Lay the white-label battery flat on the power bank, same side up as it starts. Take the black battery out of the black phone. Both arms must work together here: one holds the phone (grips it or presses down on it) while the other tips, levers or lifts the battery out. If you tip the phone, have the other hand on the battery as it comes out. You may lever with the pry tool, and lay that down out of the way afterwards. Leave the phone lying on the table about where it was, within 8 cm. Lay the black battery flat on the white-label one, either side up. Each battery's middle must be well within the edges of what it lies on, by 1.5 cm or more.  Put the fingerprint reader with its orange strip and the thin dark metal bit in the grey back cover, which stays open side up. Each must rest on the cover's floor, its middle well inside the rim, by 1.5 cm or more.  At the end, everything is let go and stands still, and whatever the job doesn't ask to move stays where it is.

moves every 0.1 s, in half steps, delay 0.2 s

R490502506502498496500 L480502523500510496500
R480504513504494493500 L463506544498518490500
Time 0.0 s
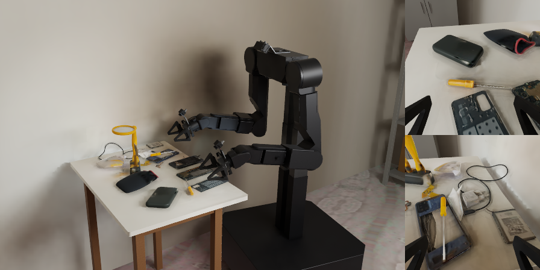C520 R464682744413536466463500593099e572680798 L502683641411536471468498595099e619680670

R471500515505494494500 L449506555496522489500
R461496525507496495493 L445506553497522488492
R464496520504494493493 L449512555498522486492
R464500523506494492500 L449512553497522488495
R464502524506496492500 L449512553497522488495
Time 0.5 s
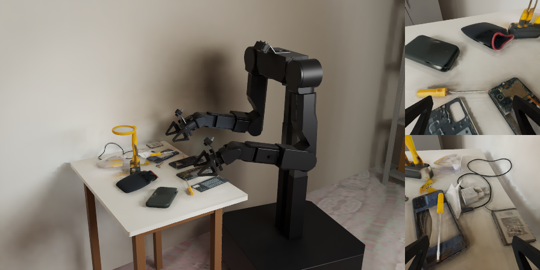C520 R461683746418543463459500591094e568679800 L493683652411543485483501599093e612680667

R462500524505496494500 L449514555498522486495
R464500523506494492500 L448512557500522487500
R464502523506494492493 L448512561501522489495
R462498524505496494493 L449514564502524487495
R464500523504496491500 L449516564501524485500
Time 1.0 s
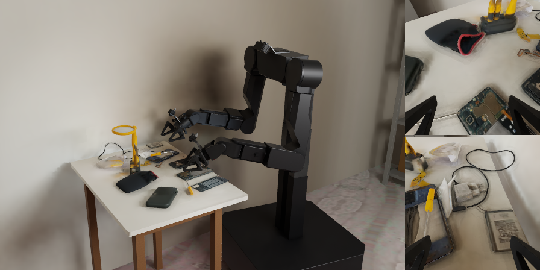C520 R455685750425553460453499588089e558676805 L480684666415553502505505600084e596679663

R464500523506496492500 L447512559500522487495
R463500526505496494500 L447512563502522487495
R464500524504494493500 L450514562500522487500
R465504525506496492492 L450516562501522485495
R463502526506496492492 L451514559501520485495
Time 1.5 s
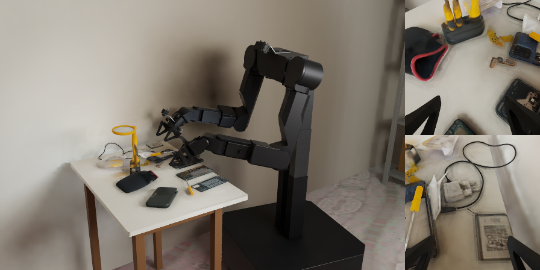C520 R450686752431559458448500586085e551674808 L468686679422561517524504597076e581675661

R469502518504496493500 L457514552500518487500
R472500520504498495500 L471514541500514491500e453474491
R483508512 L481524531502510492500e466478488
R485510508 L486532520497508492500
R488510507502498496500 L485532513500506491500
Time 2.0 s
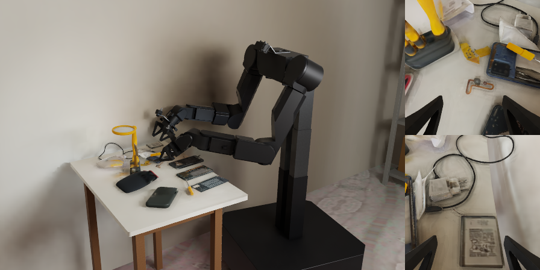C520 R445688757436565459445500584077e544671811 L458687693432567529541502591071e566669661

R488506507 L488526512499506493500
R485500508 L490518515500504496500
R487500505 L493514519500504496500
R488502505 L493514519500504496500e481486493
R488500505 L490514515500504496500e480484490
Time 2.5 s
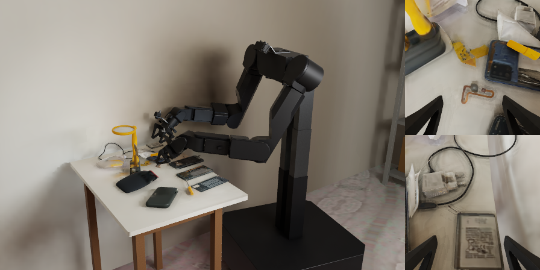C520 R444692757438567459445500583077e543670812 L455692695436570531544501590071e561666660

R488500505503498499500 L492516507497506496500
R488498505 L496516498
R486494506 L500514496
R488494505 L502510496
R491494505 L501508498
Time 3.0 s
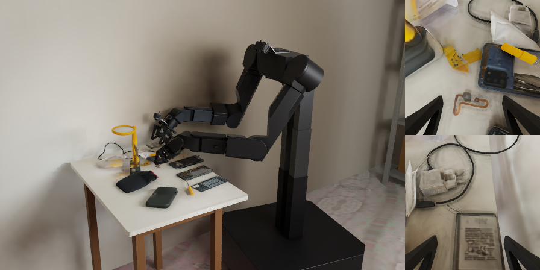C520 R443693757439567459444500583077e543670812 L453693697437571533547500588071e558664660

R491492505 L501506498
R491492505 L501506498
R491494505 L502504496
R495498502
R500500500
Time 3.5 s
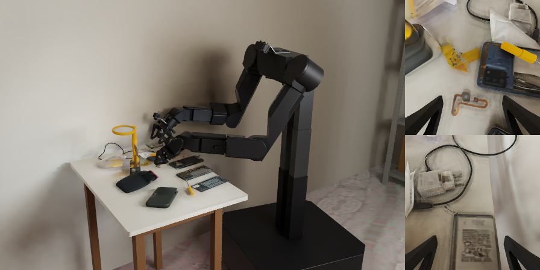C520 R443692758438567459444499583077e542669812 L453693698438571533547500588071e558664660

hold
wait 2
R497512501501498503500 L498514495500514500500
R496526503503496504500 L496528489500526500500
R499532506 L494536471495514496500
R501526507 L501536467495500496500
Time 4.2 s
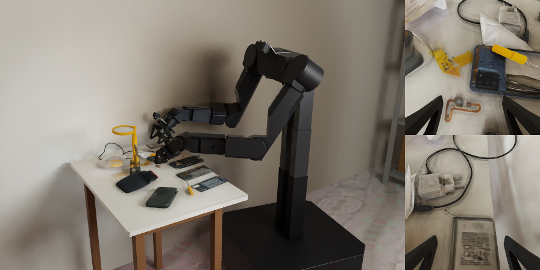C520 R442692757438566457443499582077e542669812 L453694701440569540555499583071e557663659

R501518503 L506528487
R503518504 L507522495
R503518504 L506520492
R504518502 L506524492
R504514502503500499495 L506522492497498496495
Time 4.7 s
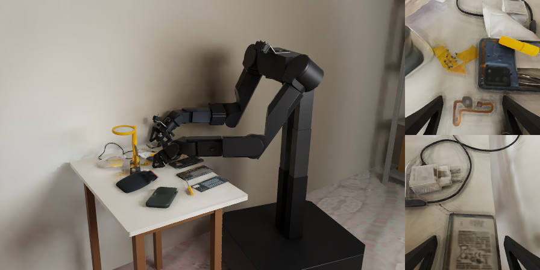C520 R441696758438566458442498582077e541669813 L452697698441569542558499582071e554659656

R504512502503500499495 L509522491496498494495
R504510502501500498490 L510520494495500496490
R505510503502500496490 L507516495497500496490
R503508504501502498490 L507516495497500496490
R503508504501502498490 L508516497497500496490
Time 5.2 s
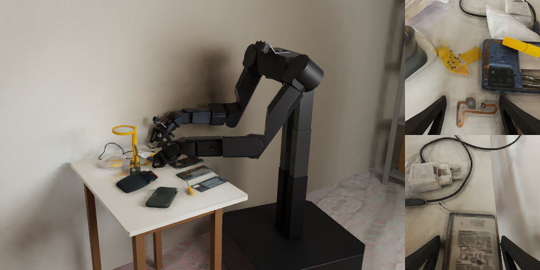C520 R442697757438566457442498581067e541669813 L451697697440569542557500582060e554659656

R504508502501500498490 L508514497496500498490
R504508502501500498490 L506514496497500496490
R504508502501500498495 L505512494499498497490
R504508502501500498495 L505512494499498497490
R502506501501500498495 L505514494499498497495
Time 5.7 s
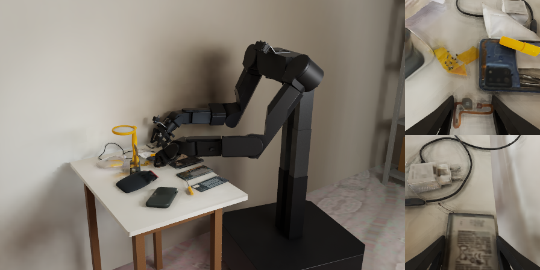C520 R441697758438566458442498581059e541669813 L451697698441569542559501581045e554659656

R502504501501500498505 L505514494499498497495
R501490503 L505500494499498497495
R501476503 L505486494499498497505
R501450498 L504458493
R500422496 L501432498
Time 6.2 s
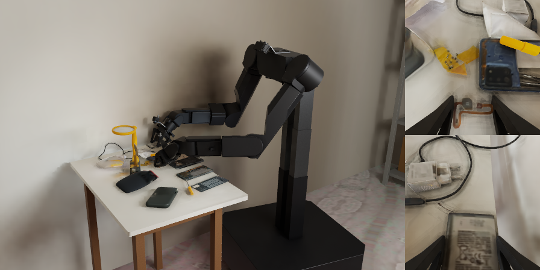C520 R442697758439568459442498581059e541669812 L452697697442570541559501581045e554659656

R495430493496498509500 L495438497504498506500
R489444495496498513500 L490458497505498509500e503496486
R491464496497500510500 L495480496504498506500e500494487
R492466494496500507500 L499486493
R493466492496498507500 L496480498
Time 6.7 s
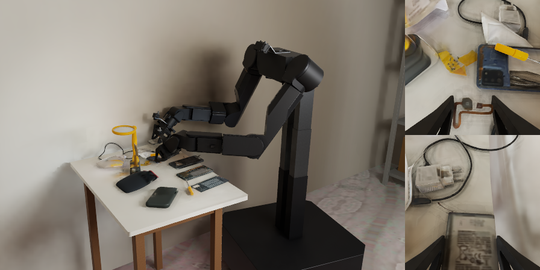C520 R443693759441570460442499582059e541668813 L453692697444572541557499582045e554659655

R493466492496498509500 L495478502
R493472496496500507500 L496484500
R494482499 L498492499
R496490498 L499496497
R496492498
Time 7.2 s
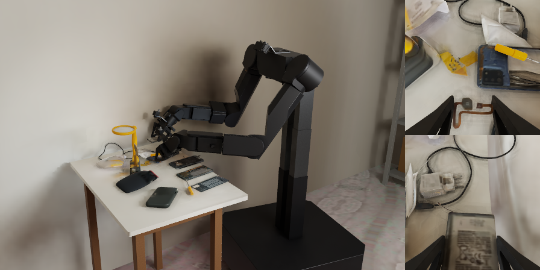C520 R442690758439568459442498582059e541668813 L453690697443571541558500582045e554659654

hold
hold
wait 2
R506488474500494500500 L520500483
R511476445500490500500 L536500467
R514466422499488502500 L549502455498496499500
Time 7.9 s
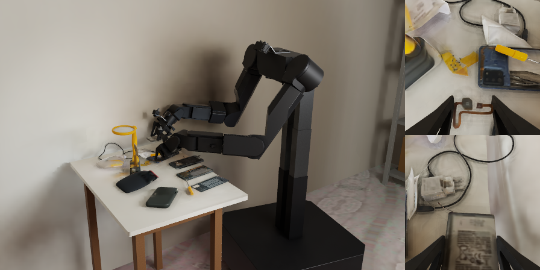C520 R442688758439568459442498582059e540668812 L453689696442570541558500582045e555659653

R515476429497490501500 L538508467
R518494426496488500500 L536500477
R521508426499490497500 L538494472
R522510413501488498500 L546498456499496502500
R519506425498488499500 L538506463
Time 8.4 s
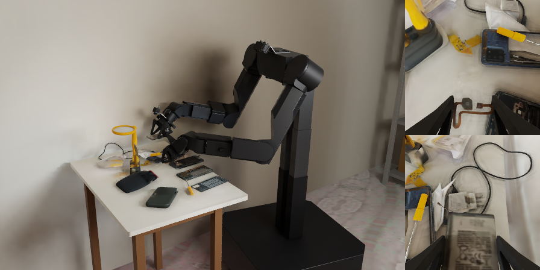C520 R444683745442567454437497577059e537669807 L462688688441570540557500582045e565663647

R518508431499490497500 L537502474
R517512428499490497500 L538496472502498501500
R522514409499488497500 L547500458
R519518429500490496500 L539506466
R519522434500490496500 L535502468
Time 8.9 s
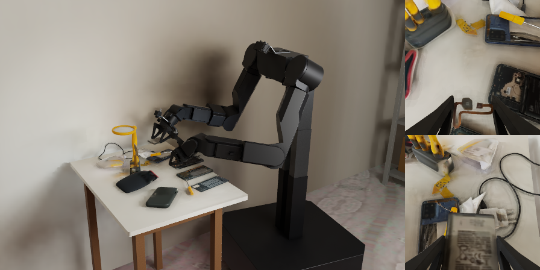C520 R447682730445566449431497572059e535670800 L471688680440570539555500584045e574665642

R518524431502492496500 L539496470500498500500
R523520411500488496500 L548502457
R522516424498490495500 L538506467
R516518435502492496500 L535504468498496499500
R518522431502490496500 L539498470
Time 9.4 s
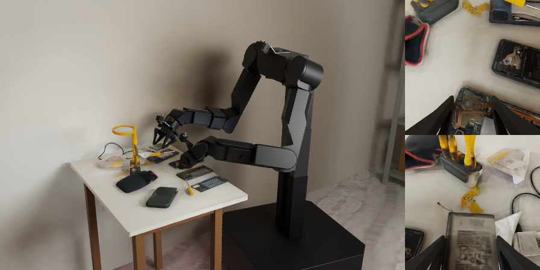C520 R451682712450566444425498566059e532671790 L481689669439570537553501585045e586666636

R525520412500486496500 L551502460
R522518428502490496500 L538504463499496497500
R520518432502490496500 L536502467
R522520428502490496500 L541500471
R524520414502488496500 L550504458498496499500
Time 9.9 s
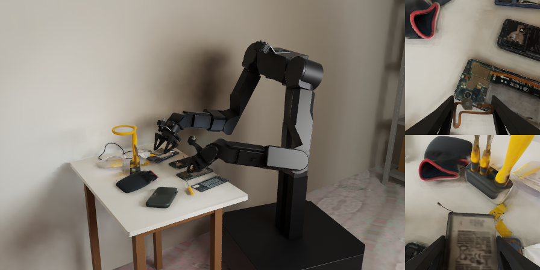C520 R454683698453566441421498561059e529670781 L490688662439570537551500586045e596665632

R524516427500490496500 L536504462
R522522433503490495500 L534504472
R521530430502490496500 L538508472
R526532415502488496500 L547516458499496497500
R525526439503490495500 L532514471
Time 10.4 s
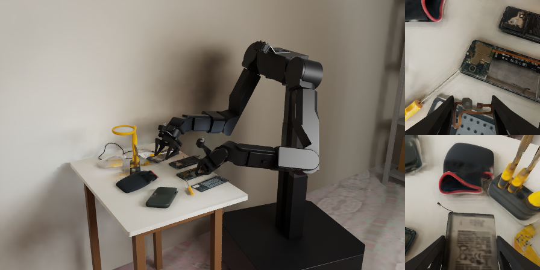C520 R456685685457566438417499556059e527669773 L499688655438570536550501586045e604663628

R520548463504494495500e489492486 L516528490
R512574479e490494497 L507546499
R514572489507496495500 L512550495
R509552504507498495500 L512542495502496492500
R505526503 L503524499
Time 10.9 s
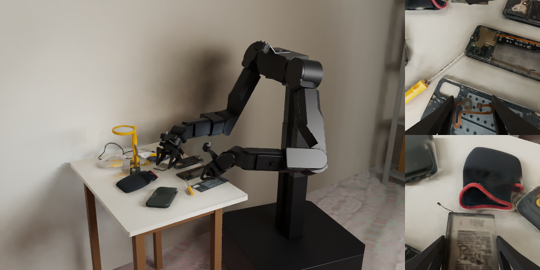C520 R459691673461565435414500551059e524667767 L504692650437569535550502587045e610661626

R506522501 L503522499
R507524499 L503526499
R507524499504498497516 L504524500500500496514
R509520500504498497516 L504520500500500496513
R506516501505500498511 L503518499500498496509
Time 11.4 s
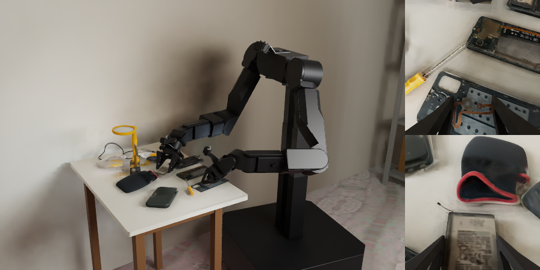C520 R459694673461565435414500551061e524666767 L504694649437569534549501587046e611662626

R507516499e494496504 L502518501
R508514497e494496504 L504518502
R506514501 L503514504
R500512504 L502508505
R500484504 L501482507
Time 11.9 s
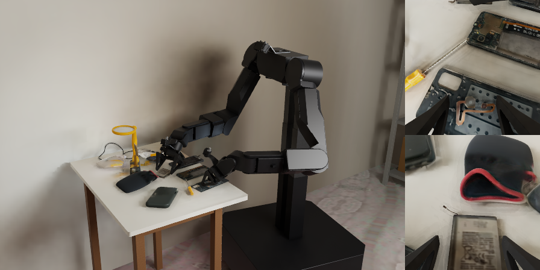C520 R460696672462566435414500551073e523666767 L504696648438570534549501587056e611662627

R501456503 L500456504
R509452522498490504495 L470452521500502504509
R519458543496480503495 L442462532497502505509
R519482571502480501491 L423474543499502502505
R514494549502488501494 L447482532
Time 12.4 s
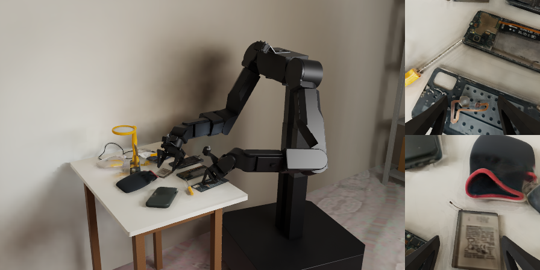C520 R462692675467569435411500546070e523666770 L504694650440573534548499588061e609662627

R529502541501486498490 L454492522498500499509
R545502544502478496490 L446494520495498497509
R541502567505478498492 L428492538499500497506
R524508552504490497500 L445480531
R528502543501488498490 L452490521498500499509
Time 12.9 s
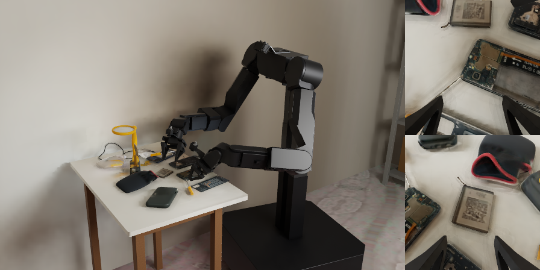C520 R466689688478571433405498530054e521665783 L491692658442574533549500587071e596665632

R543498543502478496495 L446496520495498496508
R541500567504478500492 L432496538498500495505
R525508550504488500495 L447480532
R533508541504486497490 L451488523498500499509
R544502542503478495490 L448496519497498496509
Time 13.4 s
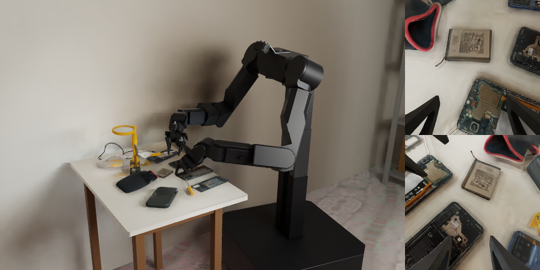C520 R469688703487573433401497516042e520662796 L477691667443576532549499587079e581664637

R538504554504480497491 L440496531499500497505
R526510551505488498500 L447484532
R532516531502488496491 L463498516498500499507
R536520518500488496495 L472510507497498496507
R531526519503492495495 L473510509
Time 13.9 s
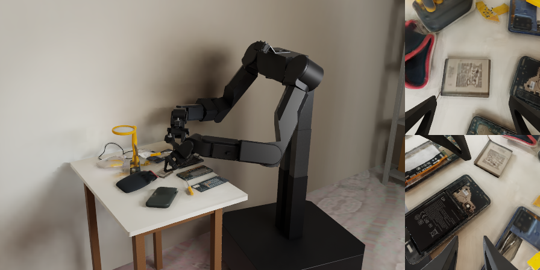C520 R474687713496575435400497502027e520658806 L467691673445577531549500587088e569662642

R529526519503492495500 L474502512
R526524515503494495500 L479500507
R524522514503496495500 L480500504
R524522514501494494500 L480498504
R524524514501494494500 L481496506498500499500
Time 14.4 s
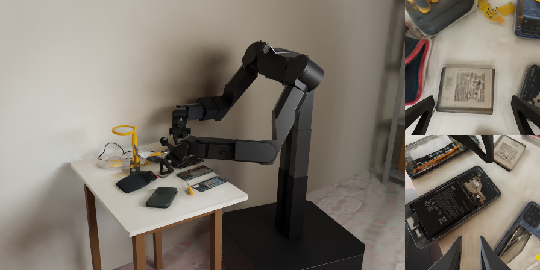C520 R476689717500576435400497496020e520657809 L463694675446579530548499588092e565661644

R521526517503496495500 L481496506
R519524511503498495500 L485494504
R519522507501500494500 L489492499
R519520503501500494500 L493492496
R518520504503500495500 L492490498
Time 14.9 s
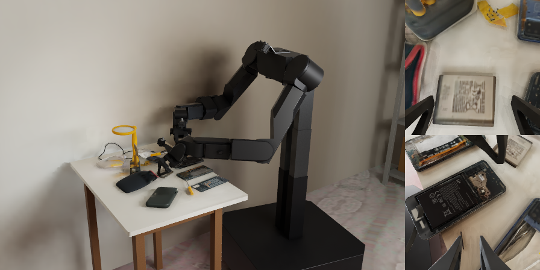C520 R477690719503576435400497492020e520656811 L460696677447579530548499587092e562660645

R518518504 L492488498
R518518504 L492490498
R514514503 L494490499
R506504501 L496496500
hold
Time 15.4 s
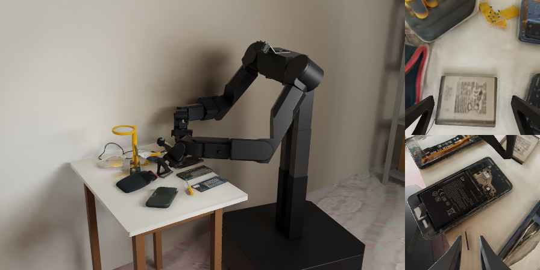C520 R479692720504577436400499492020e521657811 L460695676447579530548500588092e561660645

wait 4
R504512500 L495506496500504500500
R507524499 L494516490500510500500
R506528501 L495520487
R505522498 L502522483
R499516497 L506522487
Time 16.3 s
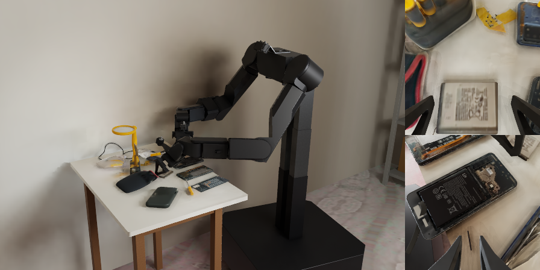C520 R480694720504577436400499492020e522658812 L458695677447578533552500585092e560658645

R499516497 L505520489
R502516496 L507518490
R504514493 L507520490
R504510493499500497480 L509520491499498497460
R504506491499500497480 L510520489498498495460
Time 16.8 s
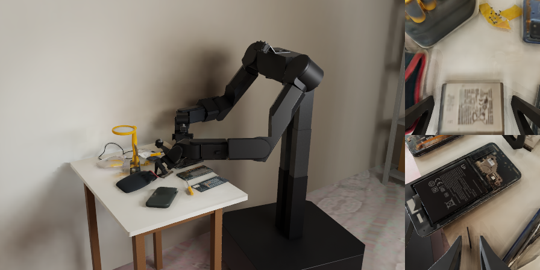C520 R480697721504577436400499493020e522658812 L457697676447578533552500585092e559657645

R502506492501500498492 L508516488498498495460
R502506492 L510516489500498496460
R503506490 L512520490500498496460
R501506494 L510518489500498496460
R500490496 L506498487
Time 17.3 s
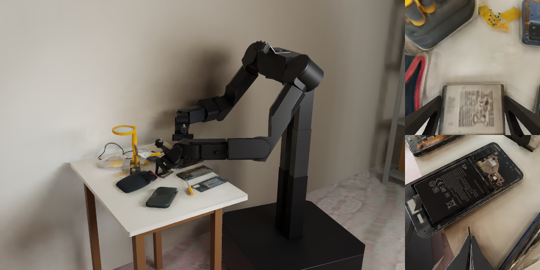C520 R480697721504577436400499492001e522658812 L457697677446577533553501585073e559657645

R501478498 L505482494
R499450497 L504454497
R497424496 L502428501
R494436495494496508499 L495434502502500510490
R483456498495498511499 L491456500501500512490
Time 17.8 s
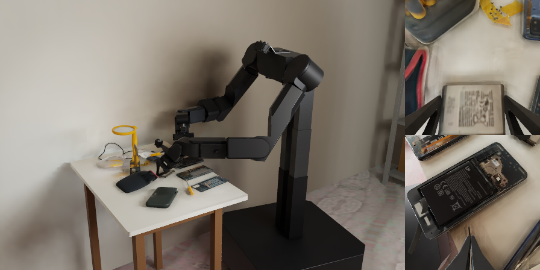C520 R483694720508578438400505493001e522658811 L459694676451581531552498585073e558657644

R484472501498500508499 L495478496501500507490
R487474500498500508499 L497480496502500505490
R487474498496498507499 L498482495
R487474500496498507499 L497482496501500507490
R487480500499500506499 L498484495
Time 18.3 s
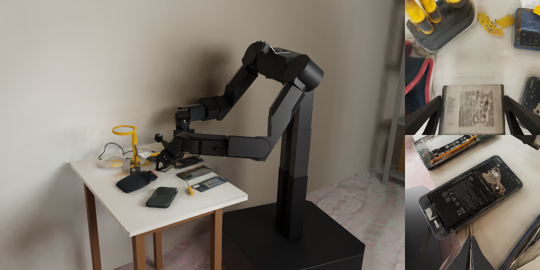C520 R483691720507577437400503492001e522657812 L458691676449580531552500585073e558657644

R494486499 L500492496
R498494499
hold
hold
hold
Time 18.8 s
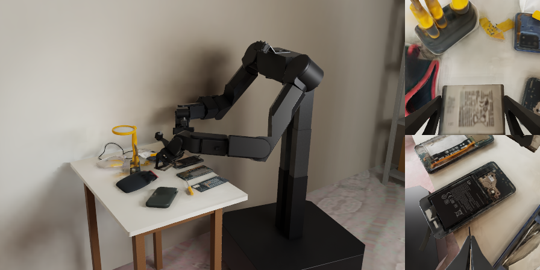C520 R481689720506577436400501492001e521657812 L458689675447579531552501585073e559657643

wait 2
R512498475500504500500 L511492481500498500490
R528498447497508501500 L525488463501496498490
R553496424494504499500 L531486446498492499490
R559502433493500496500 L520490459497494501490
R559512442495500496500 L515488465499494502490
R559516440498504495500 L510488461502494501490
R568512424495504493500 L514490444500492500490
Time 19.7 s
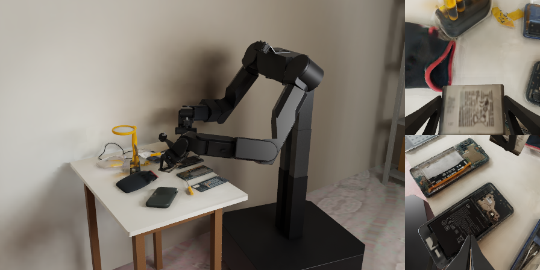C520 R483686710498576435400497500001e523661805 L463686667446579529548501588073e565658639

R565508436495498493500 L510496452498492499490
R560512445496500494500 L505498458500492500490
R554512440498506495500 L499498457500492500490
R570510425495504493500 L498500441498490499490
R567508437495498493500 L497504447499490497490
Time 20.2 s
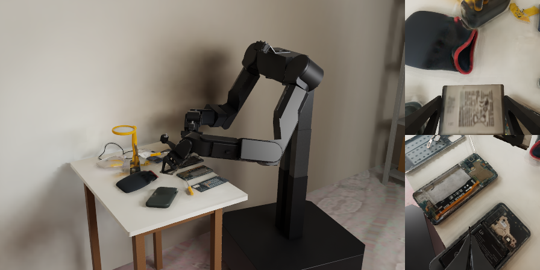C520 R490686696492576435400497508001e528667795 L465684655443578526542500591073e569657634

R560508445496500494500 L496512449500490496490
R554510440497506496500 L488504447501490498490
R571508423495504493500 L486500433501486498490
R568506438495498491500 L490500444499488497490
R560508445496500494500 L491504446499490497490
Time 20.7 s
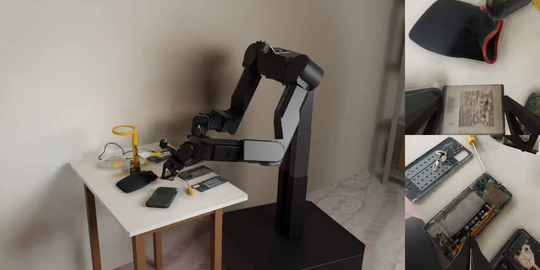C520 R498686684488575434401496513000e533672785 L465686645442579522535500594073e570655632

R552512443498506495500 L489504446500490500490
R571512428497504492500 L488502429499486497490
R566510439497500492500 L493502441497490496490
R559520447497502492500 L491504445499490497490
R554528444501506494500 L490510444499490497490
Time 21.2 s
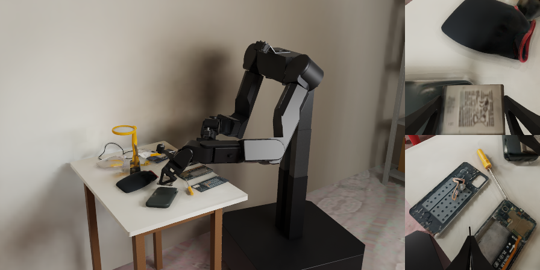C520 R507684669485572432402496518000e539675772 L463686632440578518527499596073e569652628

R571532432501504489500e525502450 L491512431497486496490
R562522446498500490500e508498466 L495508446497490496490
R542546469503496495500 L497528465497494496490
R523568476502502496500 L495546473499494497490
R523564485506500496500 L499542484501496494490
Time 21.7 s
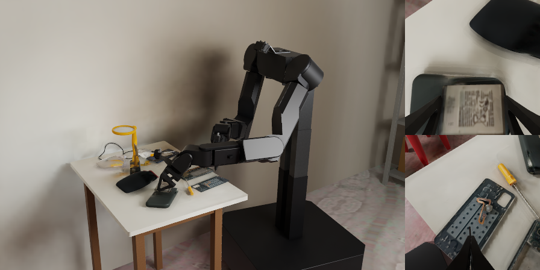C520 R516686657483570431403498523000e542675763 L461687621439578513521500598073e567648625

R529540492506498492500e495498497 L502530496499500493490
R528520493501498494500e488496501 L494512504
R522518495 L496512505
R504516502504498497516 L496512503497500496516
R503512499504500497516 L498512504497500496516
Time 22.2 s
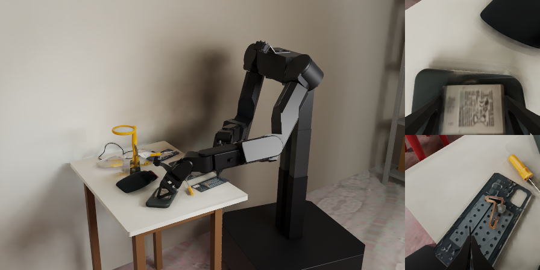C520 R518694655483571432403499524000e542675763 L461692618438578512518499598073e567647625

R503510499501500498513 L499512506498502495515
R507510499 L499512506
R507510499 L497510505
R506510501 L499508502
R507506499 L500508504
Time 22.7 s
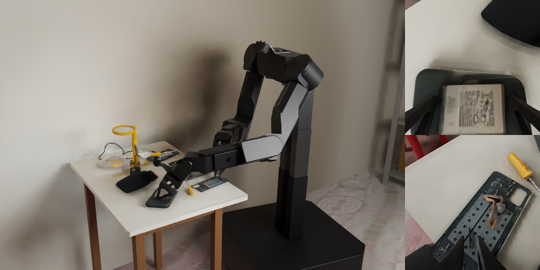C520 R518694655483571432403499524015e541675763 L461692618439578512519500598087e566647625

R506478501489508490500 L500484504
R505452503477518482500 L499460506
R508448524469524481500 L504456529502506505494
R522460542468522480500e549522555 L506460552503512512494
R524478561470522479500e553522573 L517478566504516511489
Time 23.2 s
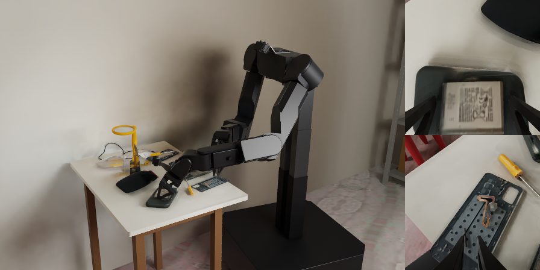C520 R516689656481565427406510533015e545676767 L461688619441580512520500598086e567647625

R511488577474522485500 L525492568505516507493
R516488577471522481506 L519482565505516509489
R519486576470522479506 L514474567504516511493
R511484577471524481506 L515474570504516511489
R509482578473524482500 L517478575504518511493
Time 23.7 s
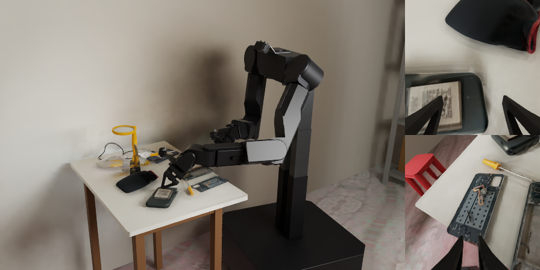C520 R520686669477550416416533543018e558680780 L465688631440578519530499595069e572652627

R513486578474524481500 L518480578506518510489
R511484579473526482500 L518480578506518510493
R511488579471524481500 L518480578505518509489
R511490579473524482500 L521482579505518509493
R504496578476524481506 L520482581505520509489
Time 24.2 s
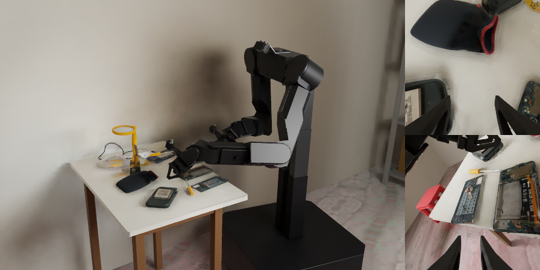C520 R521683686466532412434558547022e576680794 L470686645440574528541499591051e576657630

R504496573474522481506 L522482582505520509493
R494502571476524481505 L519482579505518509490e512522526
R491508569477524482500 L521482579507518508493
R489516564477524482500 L522482578507516508489
R485526562477524480500 L522480573505516509493
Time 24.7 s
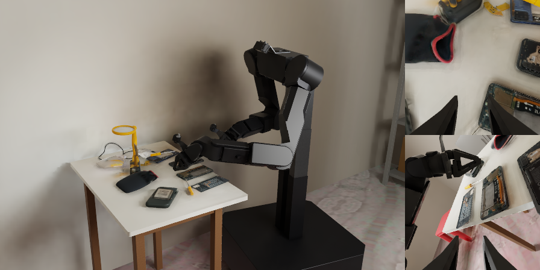C520 R520682702453517414455579540028e591676804 L475685662442572538554499584033e579661633

R478542558477524478500 L523480576505518509489
R475550555479524479500 L524482583505520507493
R474554549479522479500 L524482579505518507490
R473556547478522476500 L523482576505518507494
R469554541477524475500 L520488577505518507493
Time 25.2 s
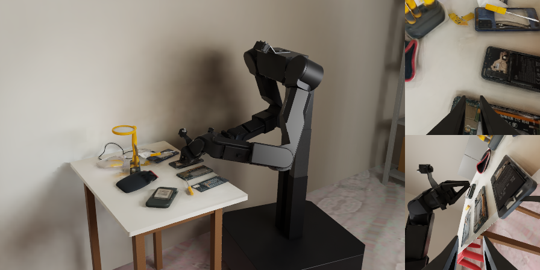C520 R514686715438504422474593526028e598674807 L480684677444569547564500577015e580665638

R465548534476526477500 L518490578505516507500
R457534510477524480500 L509498573505512507493
R454520489481520484500 L501504563504510506500
R454500480482516491500 L499504548503508504500
R462496482488510497500 L496510531
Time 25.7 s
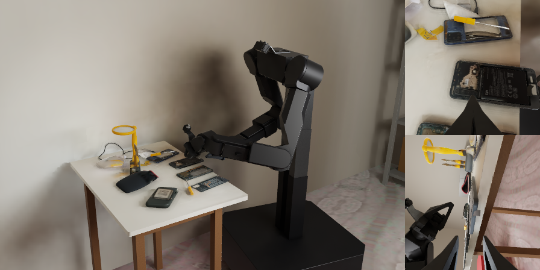C520 R506696723425503434496600508028e600675802 L482684692447566554572501569000e579667643

R473502487496504498500e470510492 L492512521
R478500487e469508500 L491510518
R484494483497498501500 L493506519
R485498490 L495504515
R485500490 L496504513
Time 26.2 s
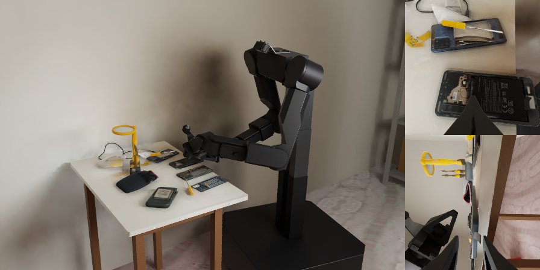C520 R499696718421500439499600501028e594678796 L481687698449565556574501567000e577668646

R484498488 L494504513
R484496488498502499500e475504501 L495504515
R489496490e477502506 L496500513
R497496492 L497496510
R496500503 L497494505
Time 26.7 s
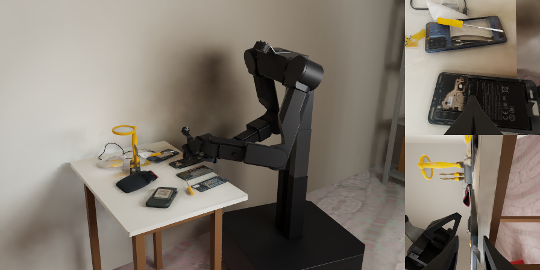C520 R496696716421500439501600500028e591679795 L480690701449565556574500567000e577669648

L498492504
L497492505
L498492504
L498492504
L497494501
L497494501
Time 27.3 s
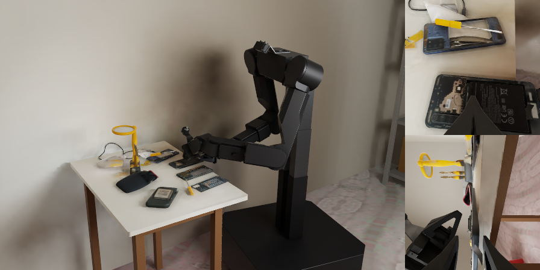C520 R495696716421500439500600500028e590679796 L480690701449565556574500567000e576669648

L497496501
hold
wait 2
R500500500500500500471
R500500500500500500471
R500500500500500500485
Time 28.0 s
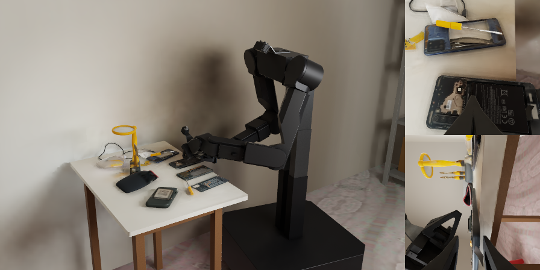C520 R495696716421500439500600500022e589679796 L480690701449565556574500567000e576669648

R498494499499500502494
R498494499499500502494
R498494499499500502494
R498488499513500511494
R498482499527500522494
R498478499531498524494
R500478500531498524494
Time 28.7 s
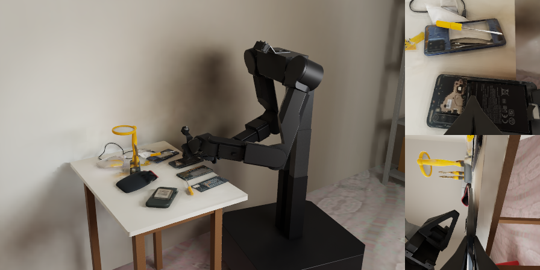C520 R495696716420501440493599510007e589679797 L480690701449565557574500567000e576669648

R500478500531500524494
R499480502531500524494
R495480502531500524494
R493480501531500524494
R491480500531500524494
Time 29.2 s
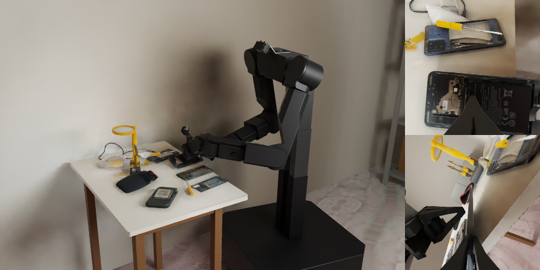C520 R495692716421501439474590535007e586679799 L480690701449565557574500567000e576669648

R491482500529500523494
R487482498531502524494
R486482497531502524494
R487484496529500523494 L498500504
R487484496531500524494 L494500508
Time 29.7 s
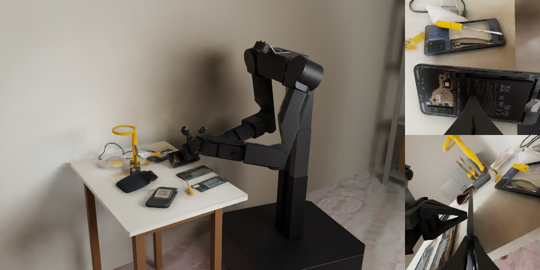C520 R492688715420501440457569558006e582679801 L480690701449565557574500567000e576669648

R485486495531500524494 L493498510
R486486493530500526494 L493502510
R486486493530500526494 L494508508
R487488491531500524494 L494512508
R490490493531498524494 L497510505
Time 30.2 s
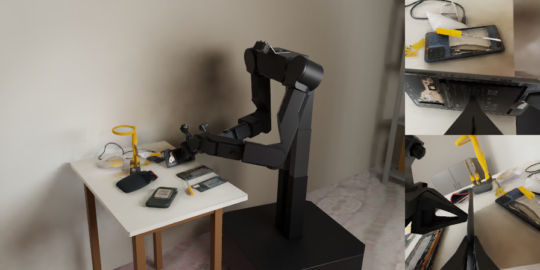C520 R489686714420501440445538574007e576679802 L478688703448564557574500567000e575669650

R495492493529498523494 L501510503
R498494495529498523494e491500500 L503512504
R498494495528500525494e494500499 L504512502
R499494497525500521494 L504512500
R500496496523500520494 L505510498
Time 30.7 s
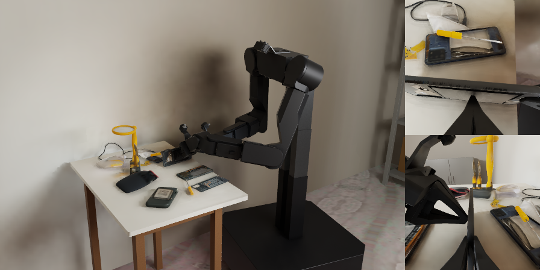C520 R487685713420501440440503580007e571678804 L477688704448564557574501567000e574668650

R498496499525500521494 L506510496
R499500497524500519494 L507508495
R498498499514500512494 L513510486
L519512478
L523516467497498496500
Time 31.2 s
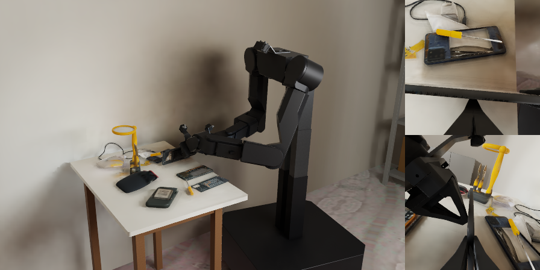C520 R487684712420501440441476577007e568678805 L477688704448564557574500567000e574668650

L527520458494498495500
L530530457492498494500
L528532460491498491500
R493494510 L527530464493500492500
R487490518 L525528468495500496500
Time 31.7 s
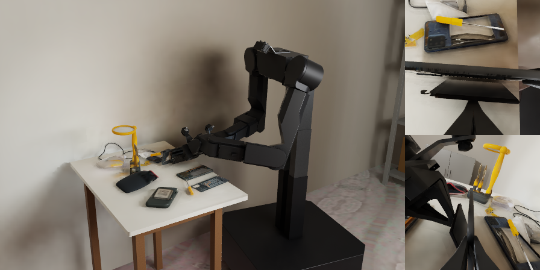C520 R487684712420501440442474577007e568678805 L481691700450567555574501567000e576668647

R481488526 L527524464
R477480529 L530520461
R484476519488500497494 L519500474499498497538
R491478509480500490494 L505476489498500499538
R495482506479502488494 L490474511499504502540
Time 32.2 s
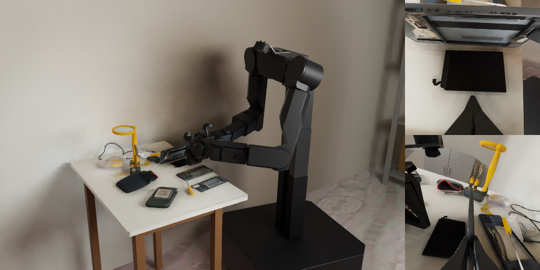C520 R484684717421502439441477577007e566677808 L485695694453571553575500566008e579668645

R496482507478502487494 L480486523501506503532
R499484506479502488494 L473492527501506503540
R503488504483502489494 L479502530501506498528
R505492503485502490494 L489512519499504497513
R506494501489500495494 L494512508
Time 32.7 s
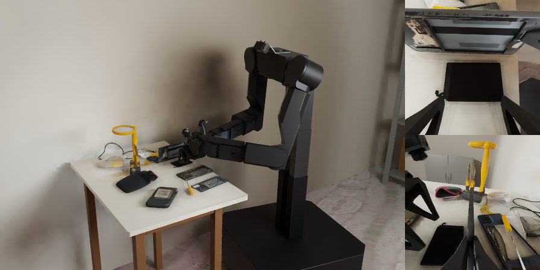C520 R482682718420501439439493579006e566676809 L482692698454570555577501564073e576667645

R506494501491500496494 L495508506499502497521
R508496502490502493494 L492506507499504497521
R507496504490502493494 L488506510498504499512
R506494501488500492494 L490506511
R508496502490500493494 L495508511
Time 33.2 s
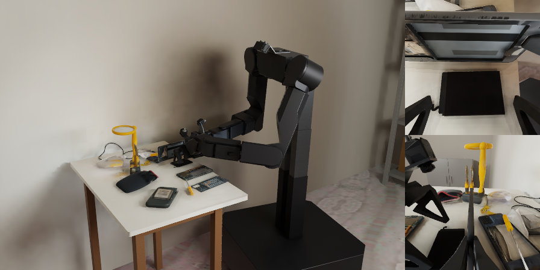C520 R481681718420501439439502580006e567677808 L479692702456570556579500561099e572666647

R508496502492502494494 L496508507
R509494500493502496494 L496506503
R510496498495502497494 L499506497
R511498501 L499506497
R511498501 L501506498
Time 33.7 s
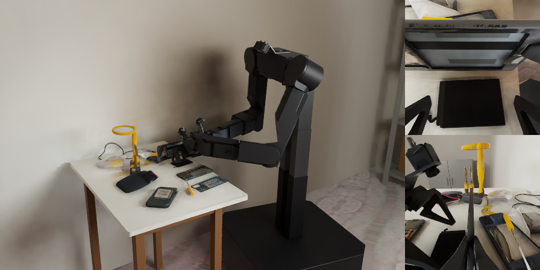C520 R481681718420500439439506579006e567677808 L478693704457570556579500561099e570666648

R511502501 L501506498
R506504501
hold
hold
hold
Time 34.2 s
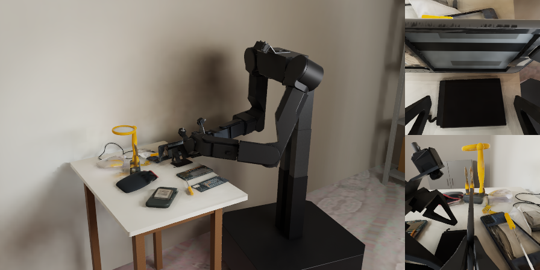C520 R482681718420500440440508580006e568677808 L478693704457571556579500561099e570666648

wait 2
L494512499500498500500
L489524499500492500500
L495526502501494498500
L501518507
L504516502
L504516502
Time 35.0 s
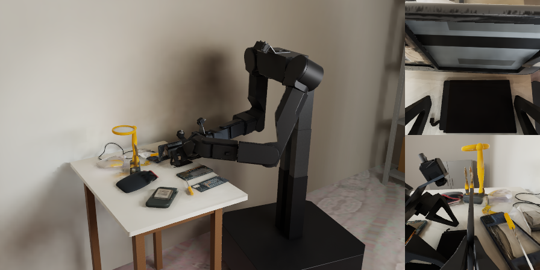C520 R482681718420500440440508580006e569677808 L476696703454570554577501564099e569666649

L504516502
L504518502
L504518500498500495460
L504516500498500495460
L500500500500500500460
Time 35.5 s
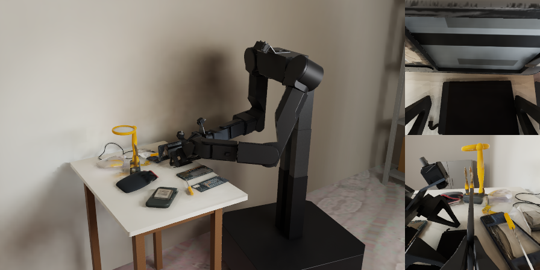C520 R482681718420500440440508580006e569677808 L476697704454569555578502563093e569666649

L500500500500500500460
L501500498500500500460
L501502498500500500460
L501468498
L501436498
L499442502
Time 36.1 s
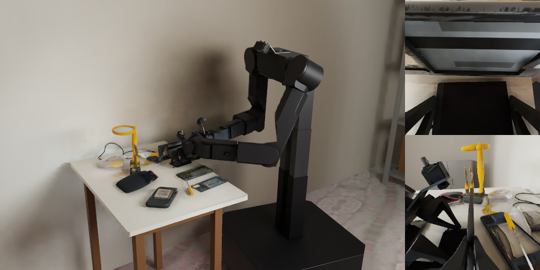C520 R482681718420500440440508580006e569677808 L476697704455570555578501562086e569666650

L492456503503500508490
L495478502
L496482503
L496480503
L496480503
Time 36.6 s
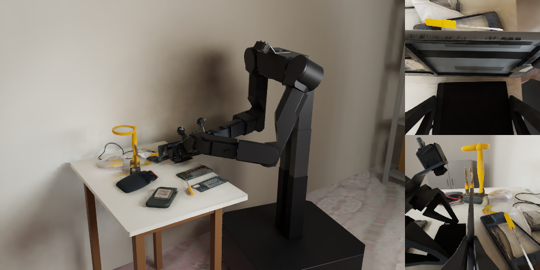C520 R482681718420500440440508580006e569677808 L477692704456572554579501562086e569666650

L497484501
L497490501
L497494501
L498496499
hold
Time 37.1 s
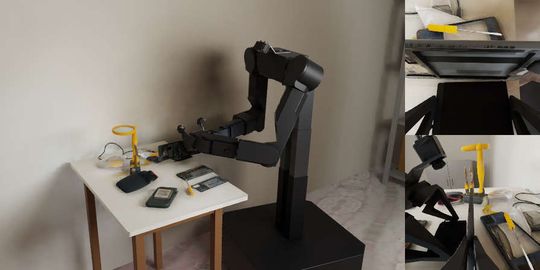C520 R482681718420500440440508580006e569677808 L477690704455570555579502562086e569666650

hold
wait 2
L515494474500492500490
L531484451501484498490
L541480435500482500490
R511504492490500493494 L538506418497482496490
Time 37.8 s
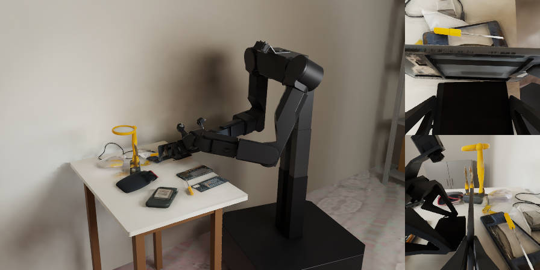C520 R482681718420500440440508580006e569677807 L476686703453569555576502564086e570666649

R520508483480500486494 L524506414497480496490
R526510479479498483494 L514500416496480498490
R521512484481498484494 L505500418496482498490
R516510490481500484494 L498512417495482496490
R516512490481502484494 L490514415496482494490
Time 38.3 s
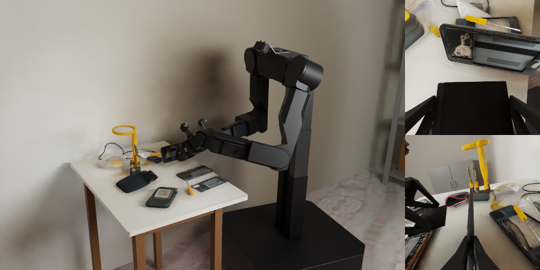C520 R486682715421500439441524577006e572678805 L480682686444569547565501576086e579668644

R516516494481502484494 L488520412497482492490
R513520500479500483494 L484522405497480492490
R510524507481500484494 L480516404496480494490
R507526508484500483494 L482516404498482495490
R510530507483500480494 L484516405496480494490
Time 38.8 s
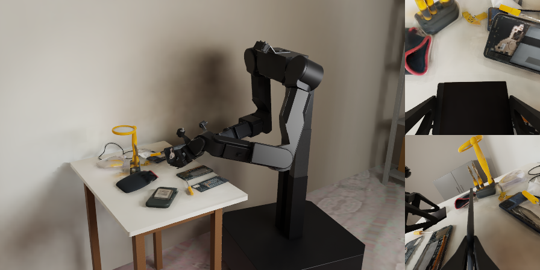C520 R490682714421498439446550568007e578679802 L476683668440570538553500585086e580665639

R510528507482500482494 L485518404496480494490
R510526507482502482494 L486516406496480494490
R508528506483502480494 L486518402496480494490
R509524504484500483494 L486518402496480494490
R509524504484498483494 L487520400495480491490
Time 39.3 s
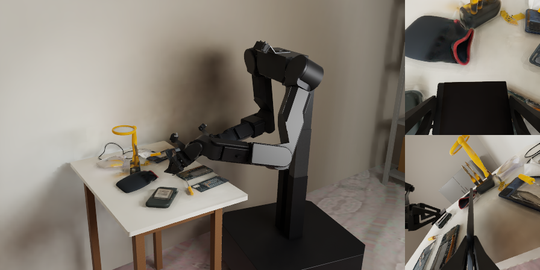C520 R492685715420498440455568558007e582679801 L471682653436570531542499591086e578662634

R508528506483500480494 L487518400495480493490
R509528504483500480494 L488518401495480493490
R508528502482500482494 L491520400497478492490
R505528503480500481494 L489522399497478492490
R505530503483500480494 L493522405497480492490
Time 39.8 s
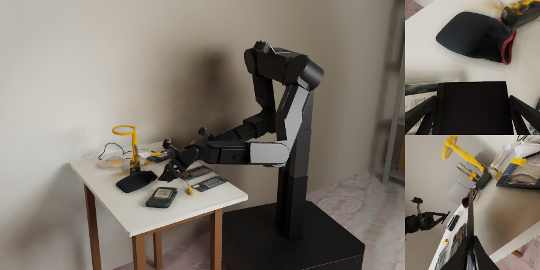C520 R494687716421498439466584543007e585679800 L465682636433571521530499596086e574657630

R508532502481500480494 L498544421497484492490
R508534502474500476494 L503564435495488493490
R506538501473500473494 L513562455496492489490
R504542502473498473494 L519544471498496490490
R504540500473498473494 L512524479496498494490
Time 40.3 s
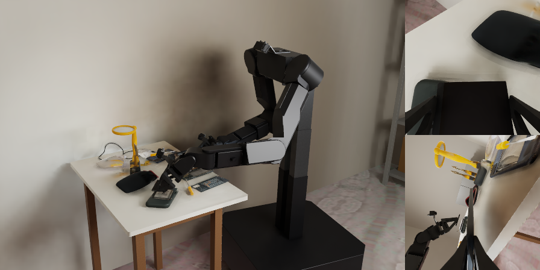C520 R494690716420498440482596521006e588679798 L460687622431571513518499598086e570652628

R503544499475500474494 L512522479496498494490
R503530499486500484522 L512520479496498494514
R504522497499500493522 L512518479495498496511
R500514500503500499517 L511516481495498496510
R500512500 L514518480496498494500
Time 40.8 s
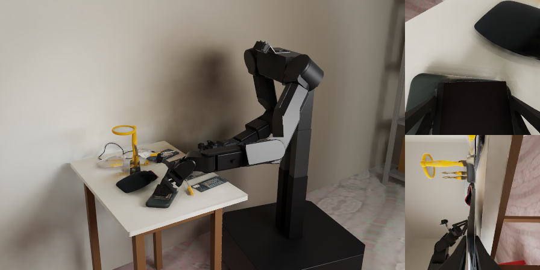C520 R495695716420499439499600499017e589679795 L461690621432572513517498598090e570652627

R502516501 L513518482496498494500
R500516500 L513514482497498496500
R500512500 L509508487
R523506518 L515478492
R546502534 L522452495
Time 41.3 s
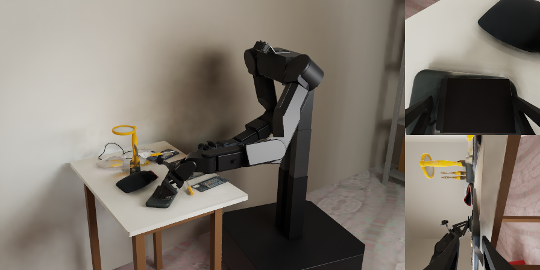C520 R495696716420499439500600500026e591679796 L462691619433573512517499599095e571651627

R560506545 L516424499499500506500
R538500532 L509446500499500506500
R530460535 L534446503502502505500
R541426540 L563432499
R537436534 L547442490496500507500
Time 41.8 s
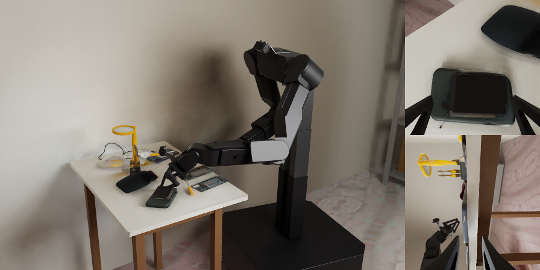C520 R504699722420502440503600500026e598676800 L465681618434575511517500599095e574651625

R518472518 L514464494496500509500
R495486502 L498488513
R492488503 L496492513
R493488501 L497494514
R493488501 L498496513
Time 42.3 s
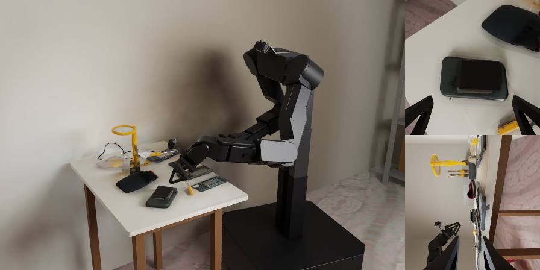C520 R510692726420502440502600500026e605672805 L473674615434574510516501599095e581653623

R493488501 L498500508
R493490501 L498502508
R496492500 L497502505
R498496499 L498502504
hold
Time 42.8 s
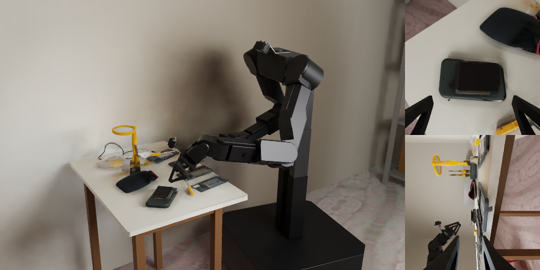C520 R510690727420500440500600500026e604672805 L473673616433574510517501599095e581653623

hold
hold
hold
hold
hold
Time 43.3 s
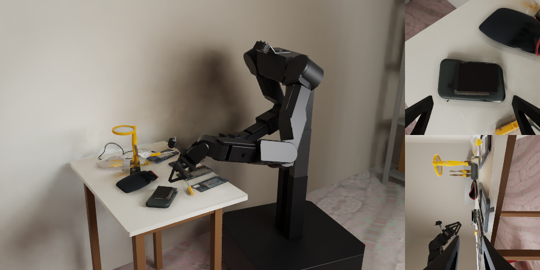C520 R510690727420500440500600500026e604672805 L473673616433574510517501599095e581653623

hold
hold
hold
hold
hold
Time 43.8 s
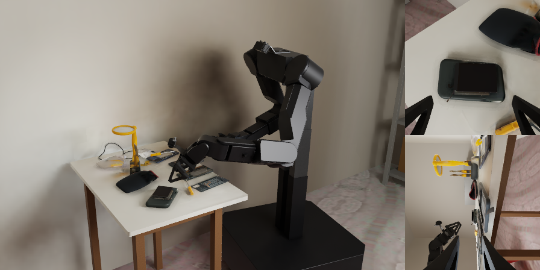C520 R509690727420500440500600500026e604673805 L473673616433574510517501599095e581653623

hold
hold
hold
hold
hold
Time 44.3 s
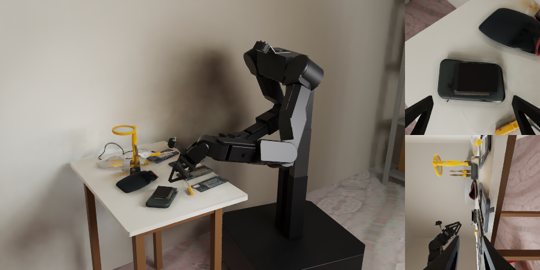C520 R509690727420500440500600500026e604673805 L473673616433574510517501599095e581653623

done
